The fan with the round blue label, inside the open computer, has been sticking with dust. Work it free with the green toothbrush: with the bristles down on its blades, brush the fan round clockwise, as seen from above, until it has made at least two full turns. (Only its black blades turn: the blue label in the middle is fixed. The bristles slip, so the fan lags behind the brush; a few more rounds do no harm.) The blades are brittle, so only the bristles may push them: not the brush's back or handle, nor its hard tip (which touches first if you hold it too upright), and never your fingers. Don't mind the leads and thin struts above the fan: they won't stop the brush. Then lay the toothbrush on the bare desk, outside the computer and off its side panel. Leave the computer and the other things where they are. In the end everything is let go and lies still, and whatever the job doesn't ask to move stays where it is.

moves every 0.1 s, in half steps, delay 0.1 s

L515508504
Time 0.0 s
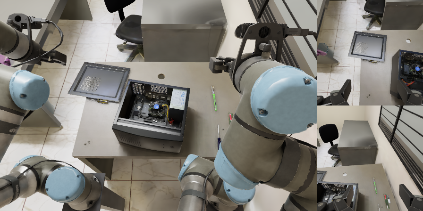C559 R558592342520556580598490483087 L409628374503587549600498496087

L530514510
L566530521496500501500
L587540528
L619556537494500501494
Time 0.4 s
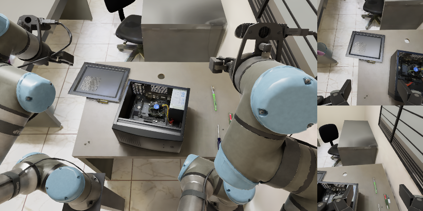C559 R558592342520556580598490483087 L416631377503588548600499496087

L631562541494500501494
L644566543492500501492
L642566544492500501500
L642566544494500501495
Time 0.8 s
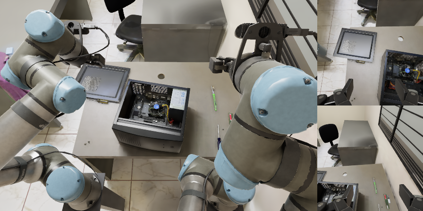C559 R558592342520556580598490483087 L440643384502590544600499497080

L642568544494500501500
L644566543494500499500
L642566544492500499500
L642566544492500499500
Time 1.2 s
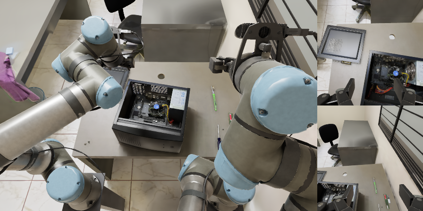C559 R558592342520556580598490483087 L470657393502592540600499497076

L644566543492500501500
L644566543494500501494
L644566543494500501494
L644566543494500501492
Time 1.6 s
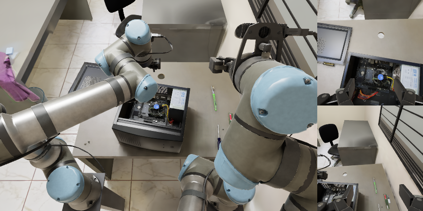C559 R558592342520556580598490483087 L493668400502593536600499497074

L646566541492500501500
L647564537492500501500
L647564535492500499500
L650562528494500501500
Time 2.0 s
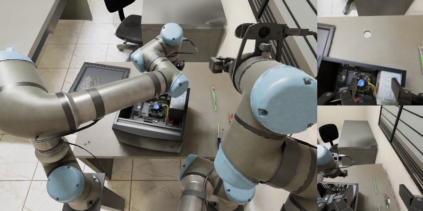C559 R558592342520556580598490483087 L520679408501595532600500497068

L649560524494500501500
L654556516494500501493
L653554512492500501493
L656556501492500501492
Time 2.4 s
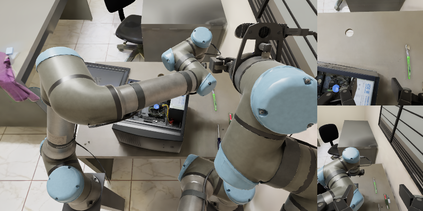C559 R558592342520556580598490483087 L548690412501596528600500497065

L653558498492500501500
L643576497494498501500
L635590498494498501500
L611618498
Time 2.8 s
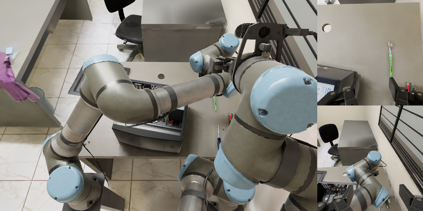C559 R558592342520556580598490483087 L575702412501597524600500497060

L593632498496500501500
L563640501496500501494
L551636503496500501494
L535616501498500500492
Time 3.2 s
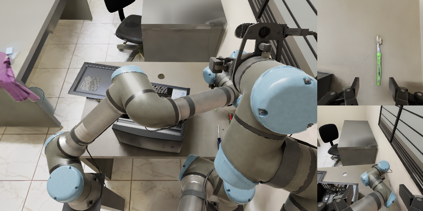C559 R558592342520556580598490483087 L591725413500598521600500498057

L531598502
L520566501500500500495
L514550500
L508524499
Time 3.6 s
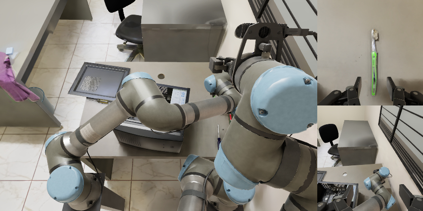C559 R558592342520556580598490483087 L596742413500598521600500498050

L504512499
hold
hold
hold
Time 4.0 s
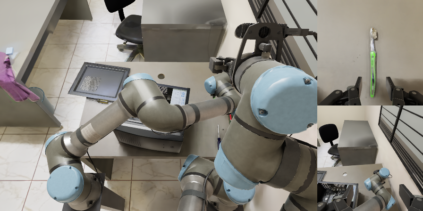C559 R558592342520556580598490483087 L597743413500598521600500498049

hold
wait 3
L500510514
L500520528
L498540557500500500495
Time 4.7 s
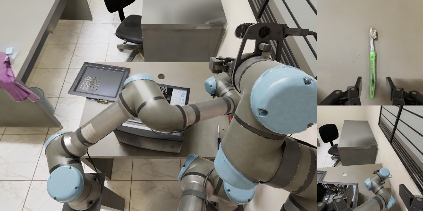C559 R558592342520556580598490483087 L597745415500598521600500498049

L498552571500500500495
L499560561500500500490
L497556537500500500494
L498542514498500500489
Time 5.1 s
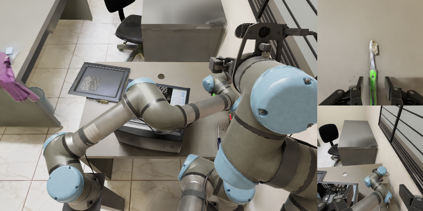C559 R558592342520556580598490483087 L597753425500598521600500498042

L499528506500500500494
L500514502500500500461
L498506500500500500466
L500500500500500500466
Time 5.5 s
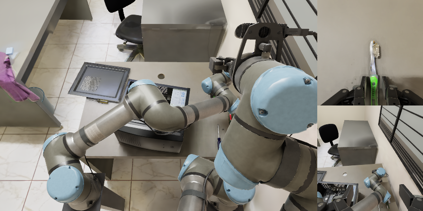C559 R558592342520556580598490483087 L597758426500598521600500498026

L498500500500500500481
L498500500500500500485
L498500500500500500485
L498500500500500500485
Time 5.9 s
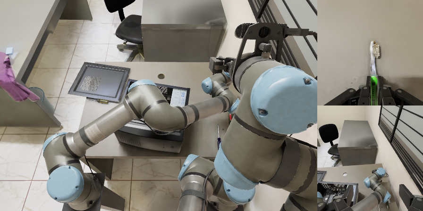C559 R558592342520556580598490483087 L597758426500598521600500498015

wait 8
L496484499
L492466499
L485428496498498498490
L479398495497496496490
L462368489494484489490
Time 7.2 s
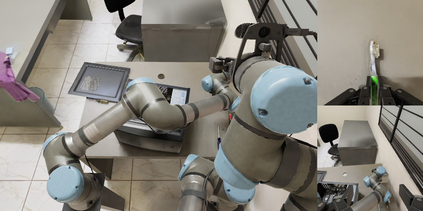C559 R558592342520556580598490483087 L594749425500598520600500499015

L449356485493474481490
L439346483488464475490
L435348483488462473490
L428352480485458470490
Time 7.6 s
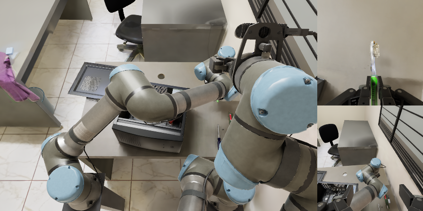C559 R558592342520556580598490483087 L586726422508598516598489516015

L422356477485456468490
R498506510499500506500 L409366473481454464490
R497514519498502514500 L399376471481452464490
R483532549495504533491 L380398465478448461490
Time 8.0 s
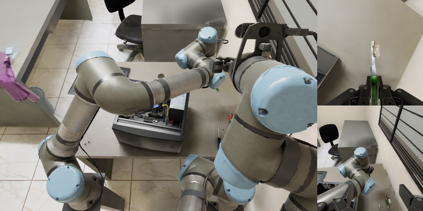C559 R557593343519557580598492482087 L570701418525596509586474544015

R474548571493504548491 L371412462476448461490
R455568596485506565487 L359436460474448459490
R448576601481512574500 L356448459474450459490
R436588600473516579492 L352462455473452457490
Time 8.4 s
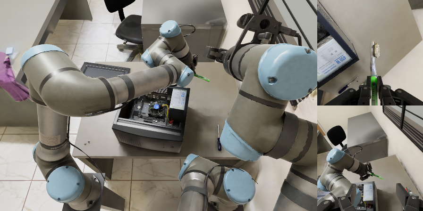C559 R550604359499567574593528477074 L543687409548587507553465577015

R435588593471518579500 L352464455473454457490
R429590583465520578492 L350472455472458460490
R428588575461522577495 L350476455472460460490
R425590566454524573492 L358482458474466461490
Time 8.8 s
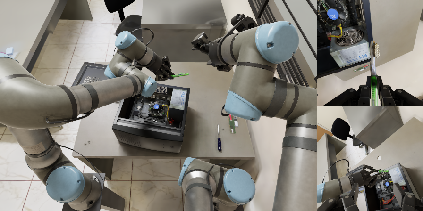C559 R539618373475573563570559459068 L519682402565575508524469592015

R424590558452524570495 L369484461477468465490
R420588550447526568491 L392486469479474471490
R421586542443526567495 L409488475482478476490
R420584534439528564492 L437492483489486483490
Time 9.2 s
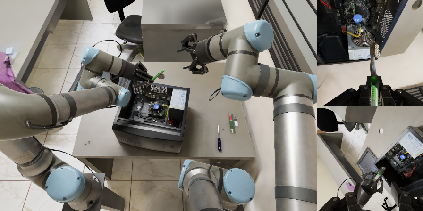C559 R525634384450573546531565431059 L496680395578561512500481598015

R422584530434526560500 L454494487492490489490
R424578521433526554492 L479494493497496494490
R430572516435524552495 L491496495
R441558509445520540491
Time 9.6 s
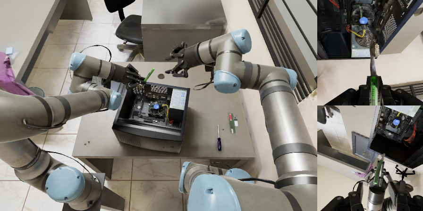C559 R511649389429565527497535407051 L489679393581557513493486599015

R453548507452516533495
R468530503468510519492
R480520501478506513500
R490508499491502505500
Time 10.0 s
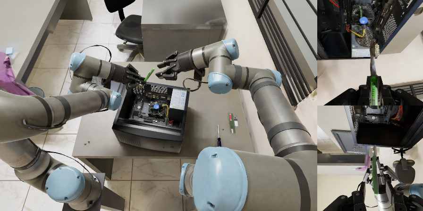C559 R503657390420557517483506402040 L489679393581557513493486599015

R496506501
hold
hold
hold
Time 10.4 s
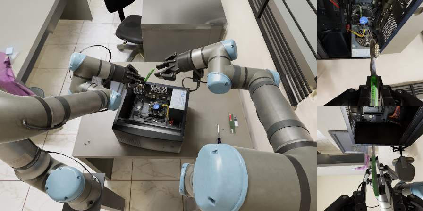C559 R502658390419556516483504402040 L489679393581557513493486599015

hold
R488508502500500500495
R477516505500500500495
R461528510500500500491
R453536511
R459532508500500500491
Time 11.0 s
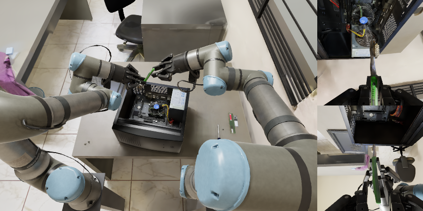C559 R496662392419556517483504402031 L489679393581557513493486599015

R469524507500500500495
R486510504500500500470
R494506503500500500474
R500500500500502500476
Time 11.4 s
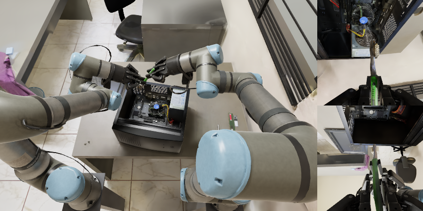C559 R492665392419556516483504402015 L489679393581557513493486599015

R500500500500502500485
R500500500500500500485
R500500500500500500485
hold
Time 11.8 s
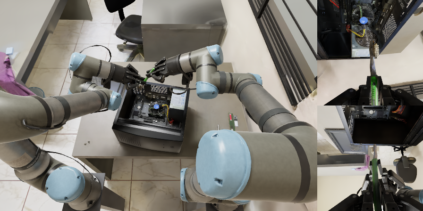C559 R492665392419556517482504402015 L489679393581557513493486599015

hold
hold
hold
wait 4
L500498500500500498530
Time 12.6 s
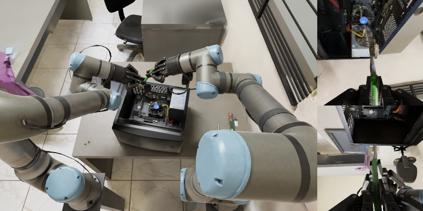C559 R492665392419556517482504402015 L489679393581557514493486599015

L500498500500500498530
L500498500500500498530
L498504502500500502521
L498504502500500502510
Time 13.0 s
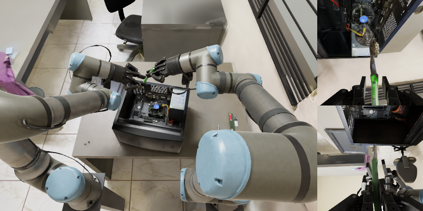C559 R492665392419556517482504402015 L489679393582556513494486599040

hold
hold
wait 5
L486490498
L471480494
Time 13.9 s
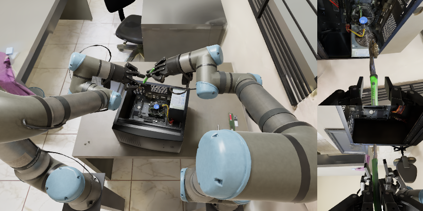C559 R492665392419556517482504402015 L488679393581557513494486599044

R498506498501494492490 L438456491
R495510495504488483490 L417442488
R486522490509478464490 L381438499499498506500
R482530485511470452490 L363444514498500512500
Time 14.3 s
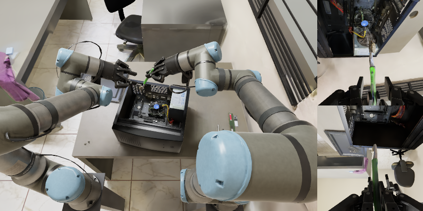C559 R492666392422561514487507401015 L476671392581557513494486599044

R477538481513462439490 L348464537497500521500
R477542481514458433490 L348480551498500527500
R475544481516456431490 L348496563496500531500
R475544481516456429490 L348500567497500533500
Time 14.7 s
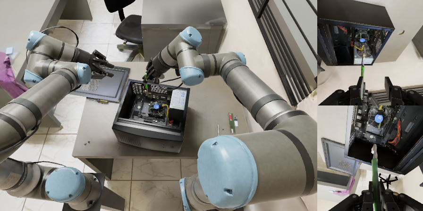C559 R487674388454589504520515403015 L446665400571570512496487599044

R475544479516456431490 L358502563496500531500
R475544479516456429490 L367502558496500529500
R473554482516456431490 L390502549495500523500
R471562482518458429490 L407502542497500521500
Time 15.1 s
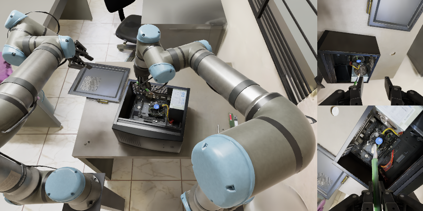C559 R483681385491599506548510413015 L423665410558581510498489599044

R469594484514464441490 L437502527498500514500
R470616488511470452490 L454502519499500510500
R477618495504484475490 L479502509
R481604497502494490490 L490502503
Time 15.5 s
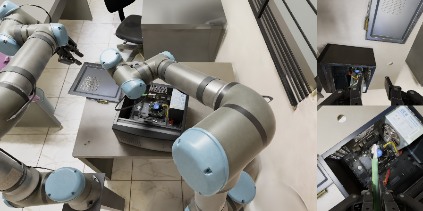C559 R478698383524596516567496426015 L412665415551586509499490599044

R490574498
R492556497
R496526499
R498514498
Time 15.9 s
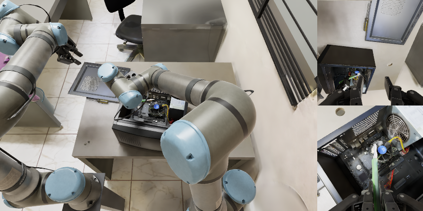C559 R476711383526595517568495427015 L412665416551586510499490599044

hold
hold
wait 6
R510510502
R523522505
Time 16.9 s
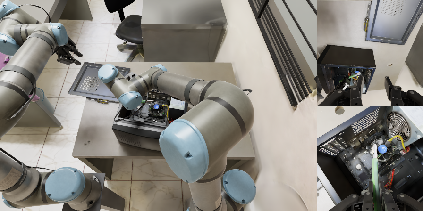C559 R476712383526595517568495427014 L411665415551586509499490599044

R527530504500498500490
R521530503
R510522502
R505518503
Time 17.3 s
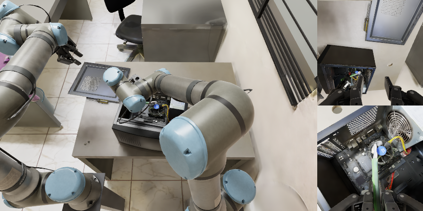C559 R480717383526595517569495428014 L411665415551586509499490599044

R500508502
R500504500
hold
hold
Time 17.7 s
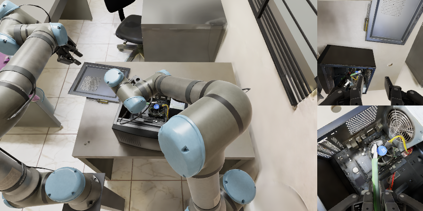C559 R480719383526595517569495428014 L411665415551586509499490599044

R521500517503520506490
R539502535505540509490
R541502534514578514490
R528498522522602515490
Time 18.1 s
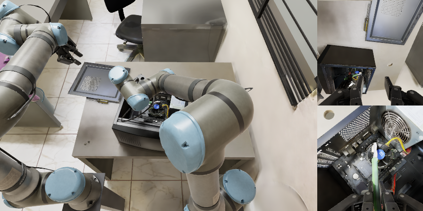C559 R485719387525596515550500414015 L411665415551586509499490599044

R497496496529614516490
R479494481533610515490
R454498460518554510490
R447500455503500504490
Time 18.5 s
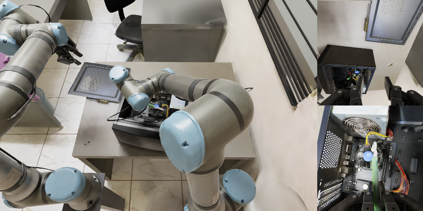C559 R483719385526596515492518402015 L411665415551586509499490599044

R447502455487448496490
R451502459485436494490
R465502471483426492490
R474502477483424492490
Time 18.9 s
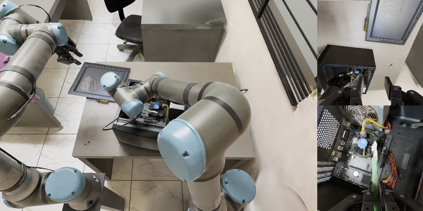C559 R474719378523596516518512402015 L411665415551586509499490599044

R493498495484418486490
R503494504485414482490
R531496534488442488490
R553500557488472498490
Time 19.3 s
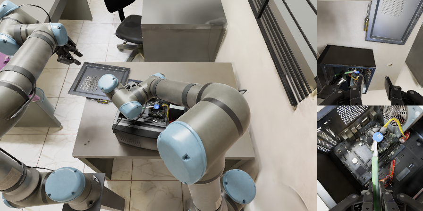C559 R473719377523596517564498424015 L411665415551586509499490599044

R564502563497520507490
R556500552503546508490
R539498533516586510490
R528496522520606513490
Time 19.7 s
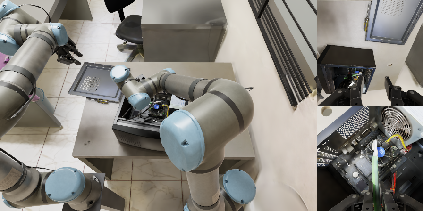C559 R484720386522597513554499416015 L411665415551586509499490599044

R497498496524606513490
R477496479524592511490
R454498460513540506490
R449500455502498502490
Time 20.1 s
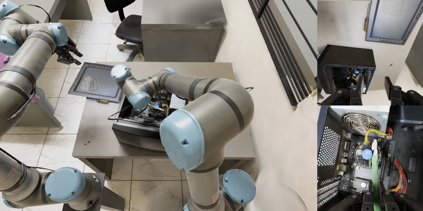C559 R483720385523597512495514401015 L411665415551586509499490599044

R449502455492454499490
R451500459488440498490
R465500471485430496490
R473498480485428494490
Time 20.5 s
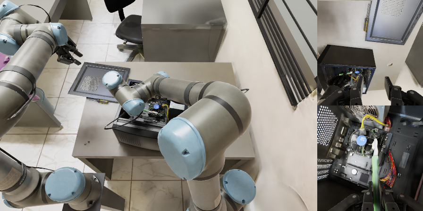C559 R474720377520597513520509402015 L411665415551586509499490599044

R491496495488424488490
R503494504489420483490
R533498533491446491490
R555502559490476499490
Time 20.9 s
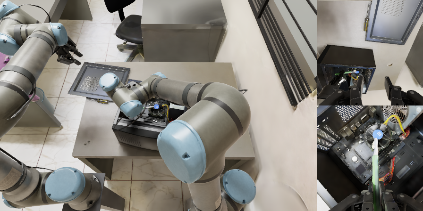C559 R473720377521597515567497426015 L411665415551586509499490599044

R564504565497522507490
R556498552503546506490
R539498533514588510490
R527498520520612511490
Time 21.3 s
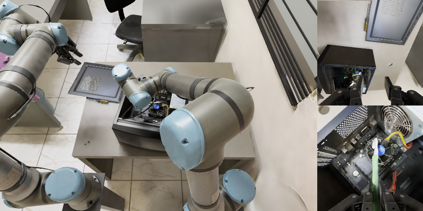C559 R483720386520597511551499414015 L411665415551586509499490599044

R495498495522602511490
R475496479517576508490
R454498460507524505490
R447498455500492502490
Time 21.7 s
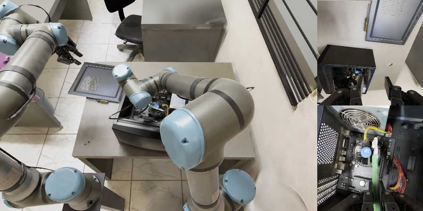C559 R482720385520597510497511401015 L411665415551586509499490599044

R449500455492456499490
R451498459490444498490
R465500471488434498490
R475500479490432498490
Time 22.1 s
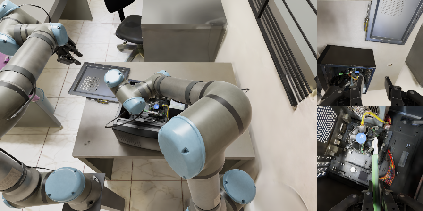C559 R473721377518598510522507403015 L411665415551586509499490599044

R493498497491428491490
R505494505494424485490
R536496537495456491490
R557504556494490501490
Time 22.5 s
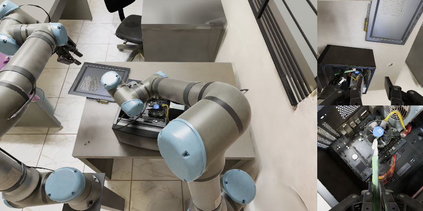C559 R472720377519597513565498424015 L411665415551586509499490599044

R547504548495508505490
R521502517
hold
hold
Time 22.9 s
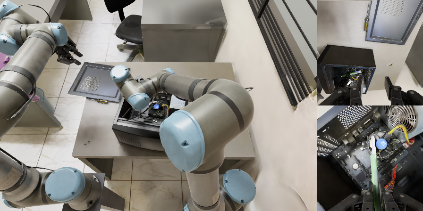C559 R479721383517598510563497422014 L411665415551586509499490599044

hold
R517498518503522504490
R535500533503544506490
R537500533509582509490
R525500521511602508490
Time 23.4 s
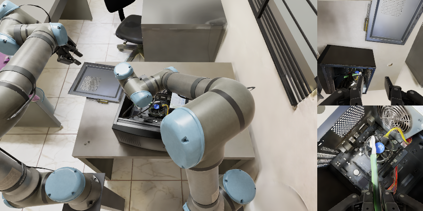C559 R482721386516598509547500412014 L411665415551586509499490599044

R495500495513594508490
R477500479511570506490
R456502460505522503490
R451500455500492502490
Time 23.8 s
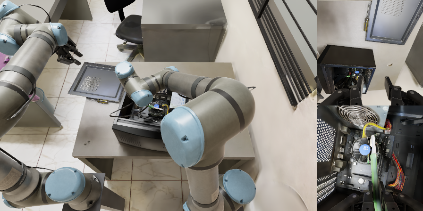C559 R480721384516599507494508401014 L411665415551586509499490599044

R449500453494460501490
R453500456492450499490
R465500469492438499490
R475500479492436497490
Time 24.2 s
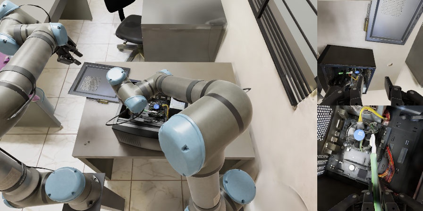C559 R472721377514599507519504402014 L411665415551586509499490599044

R493500495495432493490
R505498503496428488490
R535502533495454495490
R557502556492484503490
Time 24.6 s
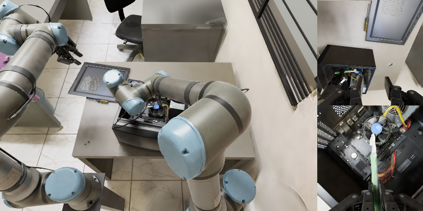C559 R471721376515598510558499419014 L411665415551586509499490599044

R566502565495526507490
R558500552501544506490
R539500533507578505490
R525500521509598505490
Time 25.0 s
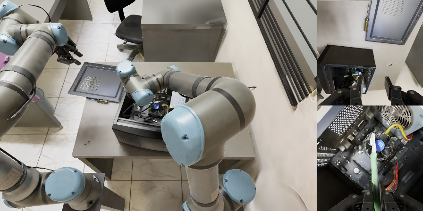C559 R482721386513599506545499411014 L411665415551586509499490599044

R495500495509588505490
R477500479507564503490
R456502460503520504490
R449500455500492502490
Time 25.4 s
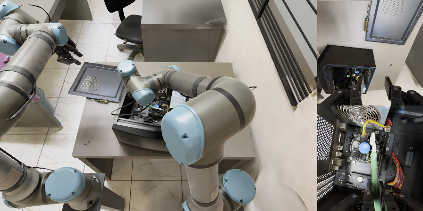C559 R480721385512599504498505400014 L411665415551586509499490599044

R449502455496462501490
R453500456496450501490
R467502468494442501490
R476502477494440501490
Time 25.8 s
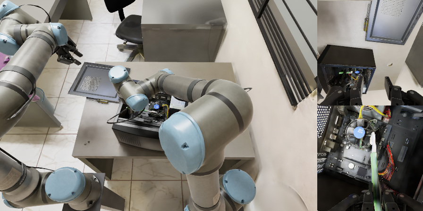C559 R471722376510599505524502403014 L411665415551586509499490599044

R495498495495434495490
R505496503499430490490
R534498535499456494490
R558502562494488503490
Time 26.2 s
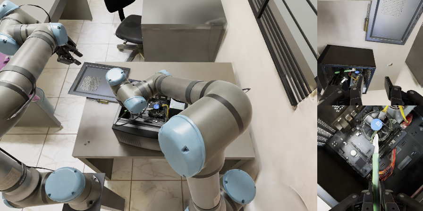C559 R471721377511599507561499420014 L411665415551586509499490599044

R568502567495528507490
R562504551499546504485
R545504528502576502483
R529504518505594503482
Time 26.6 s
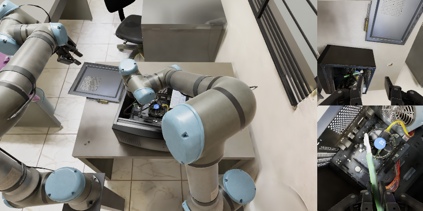C559 R481722387509600504543500410016 L411665415551586509499490599044

R497500494505584503486
R475500479505562503486
R453500458500518502486
R447500455498490502490
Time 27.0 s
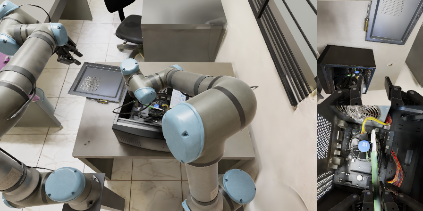C559 R480722385508600502497502400013 L411665415551586509499490599044

R449500453496460503490
R453500458496452503490
R467502468496444501490
R477500479496442501490
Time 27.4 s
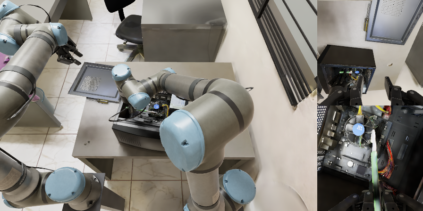C559 R470722377506600502524500403013 L411665415551586509499490599044

R495500495499436496490
R506500501501434492490
R535500533501464496490
R559502560496498503490
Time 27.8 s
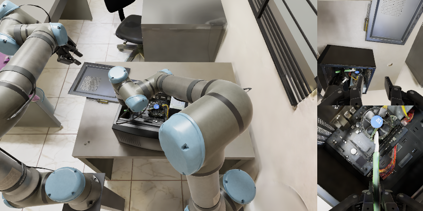C559 R469722376507600504556499417013 L411665415551586509499490599044

R550502551497514505490
R525504519496506501485
R500502500500498500490
R500502500500500500490
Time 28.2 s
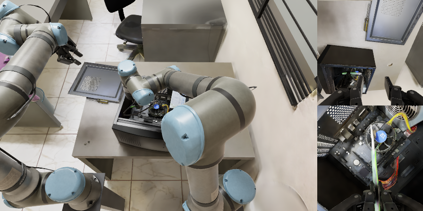C559 R476722383506600502554499416009 L411665415551586509499490599044

R500500500500500500490
hold
hold
hold
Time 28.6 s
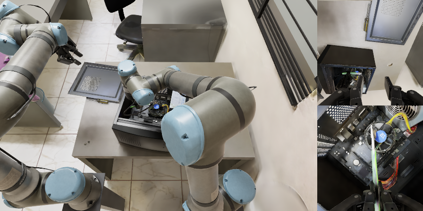C559 R476722383506600502554498416009 L411665415551586509499490599044

hold
hold
hold
R504482501500506500490
R510464502498512500490
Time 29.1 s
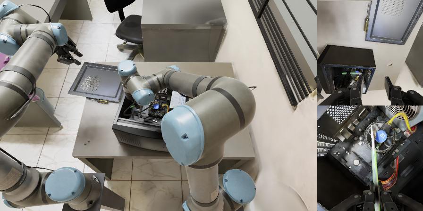C559 R476722383506600502553498415009 L411665415551586509499490599044

R521422505498526498490
R527394508495536497490
R546362511495552495490
R561352515493562495490
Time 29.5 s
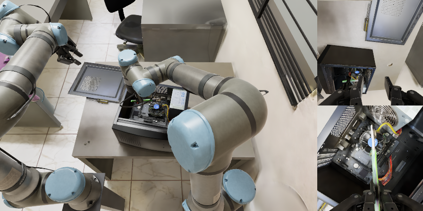C559 R480707384508600498538495407009 L411665415551586509499490599044

R598372522493576493491
R624402530491584491491
R653454536490588489491
R659482539490586489491
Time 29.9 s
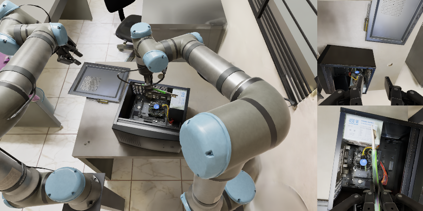C559 R499686389510599488490489401009 L411665415551586509499490599044

R665508538490582489491
R663512539490582489491
R663514537490580489491
R663516537490582487491
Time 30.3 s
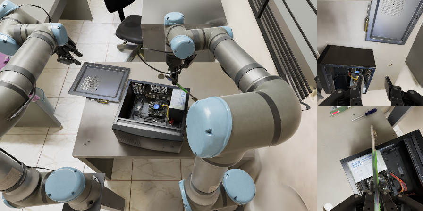C559 R533687397506597477434486426009 L411665415551586509499490599044

R663518539488580486491
R664518540488580486491
R659534537488580486491
R655550536488582486491
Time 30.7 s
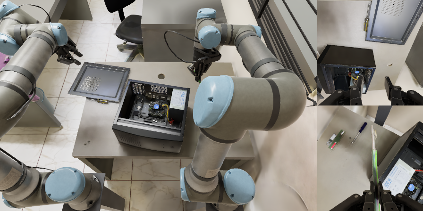C559 R559690403501595468408489463009 L411665415551586509499490599044

R623592528488574488491
R594624522488564488491
R546656509491546491491
R519666503491534493491
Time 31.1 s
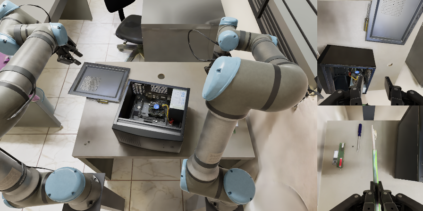C559 R581708408494593463400496508009 L411665415551586509499490599044

R500666498495522497491
R500662498495518497491
R499640496498510498491
R499622496
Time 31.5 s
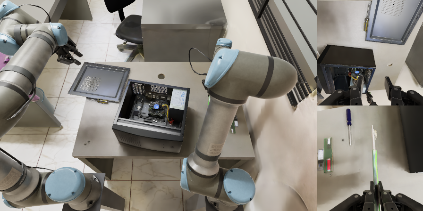C559 R582741409490592461403500523009 L411665415551586509499490599044

R500588498
R500568498
R500542498
R499532496
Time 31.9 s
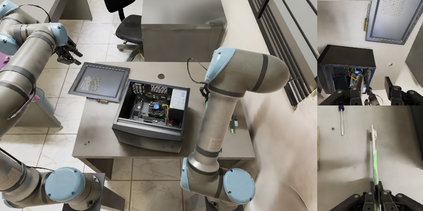C559 R582753409490592461403500523009 L411665415551586509499490599044

R500516498
R500508498
hold
hold
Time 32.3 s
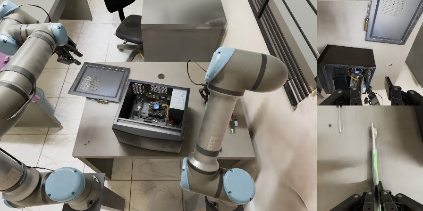C559 R582756408490592461403500523009 L411665415551586509499490599044

hold
R500502498500500500536
R500500500500500500536
R500500500500500500536
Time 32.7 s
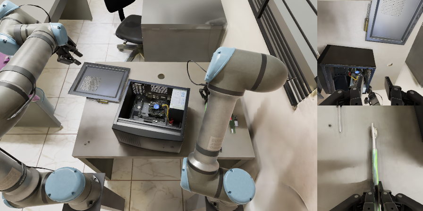C559 R582756408490592461403500523014 L411665415551586509499490599044

R500500500500500500525
R500500500500500500513
hold
hold
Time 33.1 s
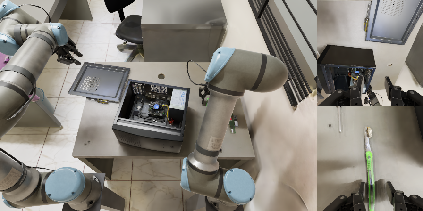C559 R582756408490592461403500523045 L411665415551586509499490599044

hold
hold
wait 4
R501484504
R501468506
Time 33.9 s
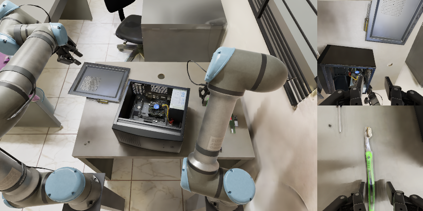C559 R582756408490591461403500523045 L411665415551586509499490599044

R504432514
R505406519
R505398523
R505408519
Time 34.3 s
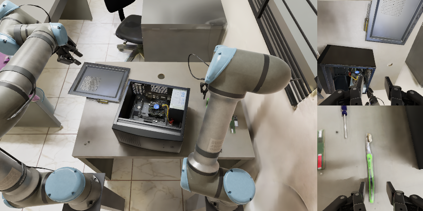C559 R582742411490591460403500524045 L411665415551586509499490599044

R502434516
R502450512
R501476506
R500486502
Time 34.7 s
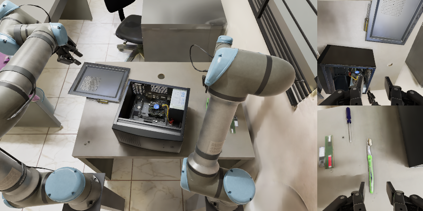C559 R583732413490591461403500524045 L411665415551586509499490599044

hold
hold
hold
hold
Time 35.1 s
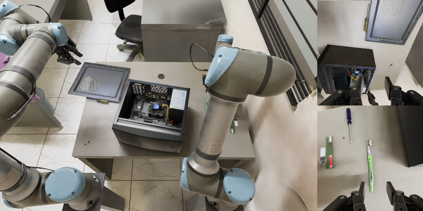C559 R583732413490591461403500524045 L411665415551586509499490599044

hold
hold
hold
hold
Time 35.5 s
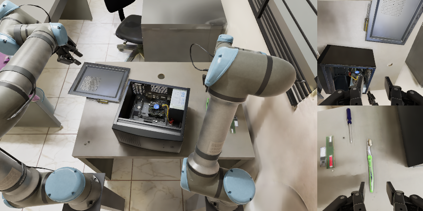C559 R583732413490591461403500524045 L411665415551586509499490599044

hold
hold
hold
hold
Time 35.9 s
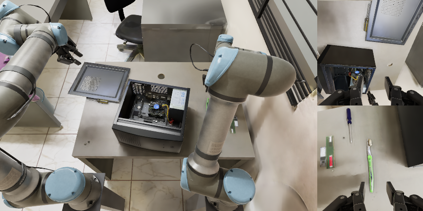C559 R583732413490591461403500524045 L411665415551586509499490599044

done
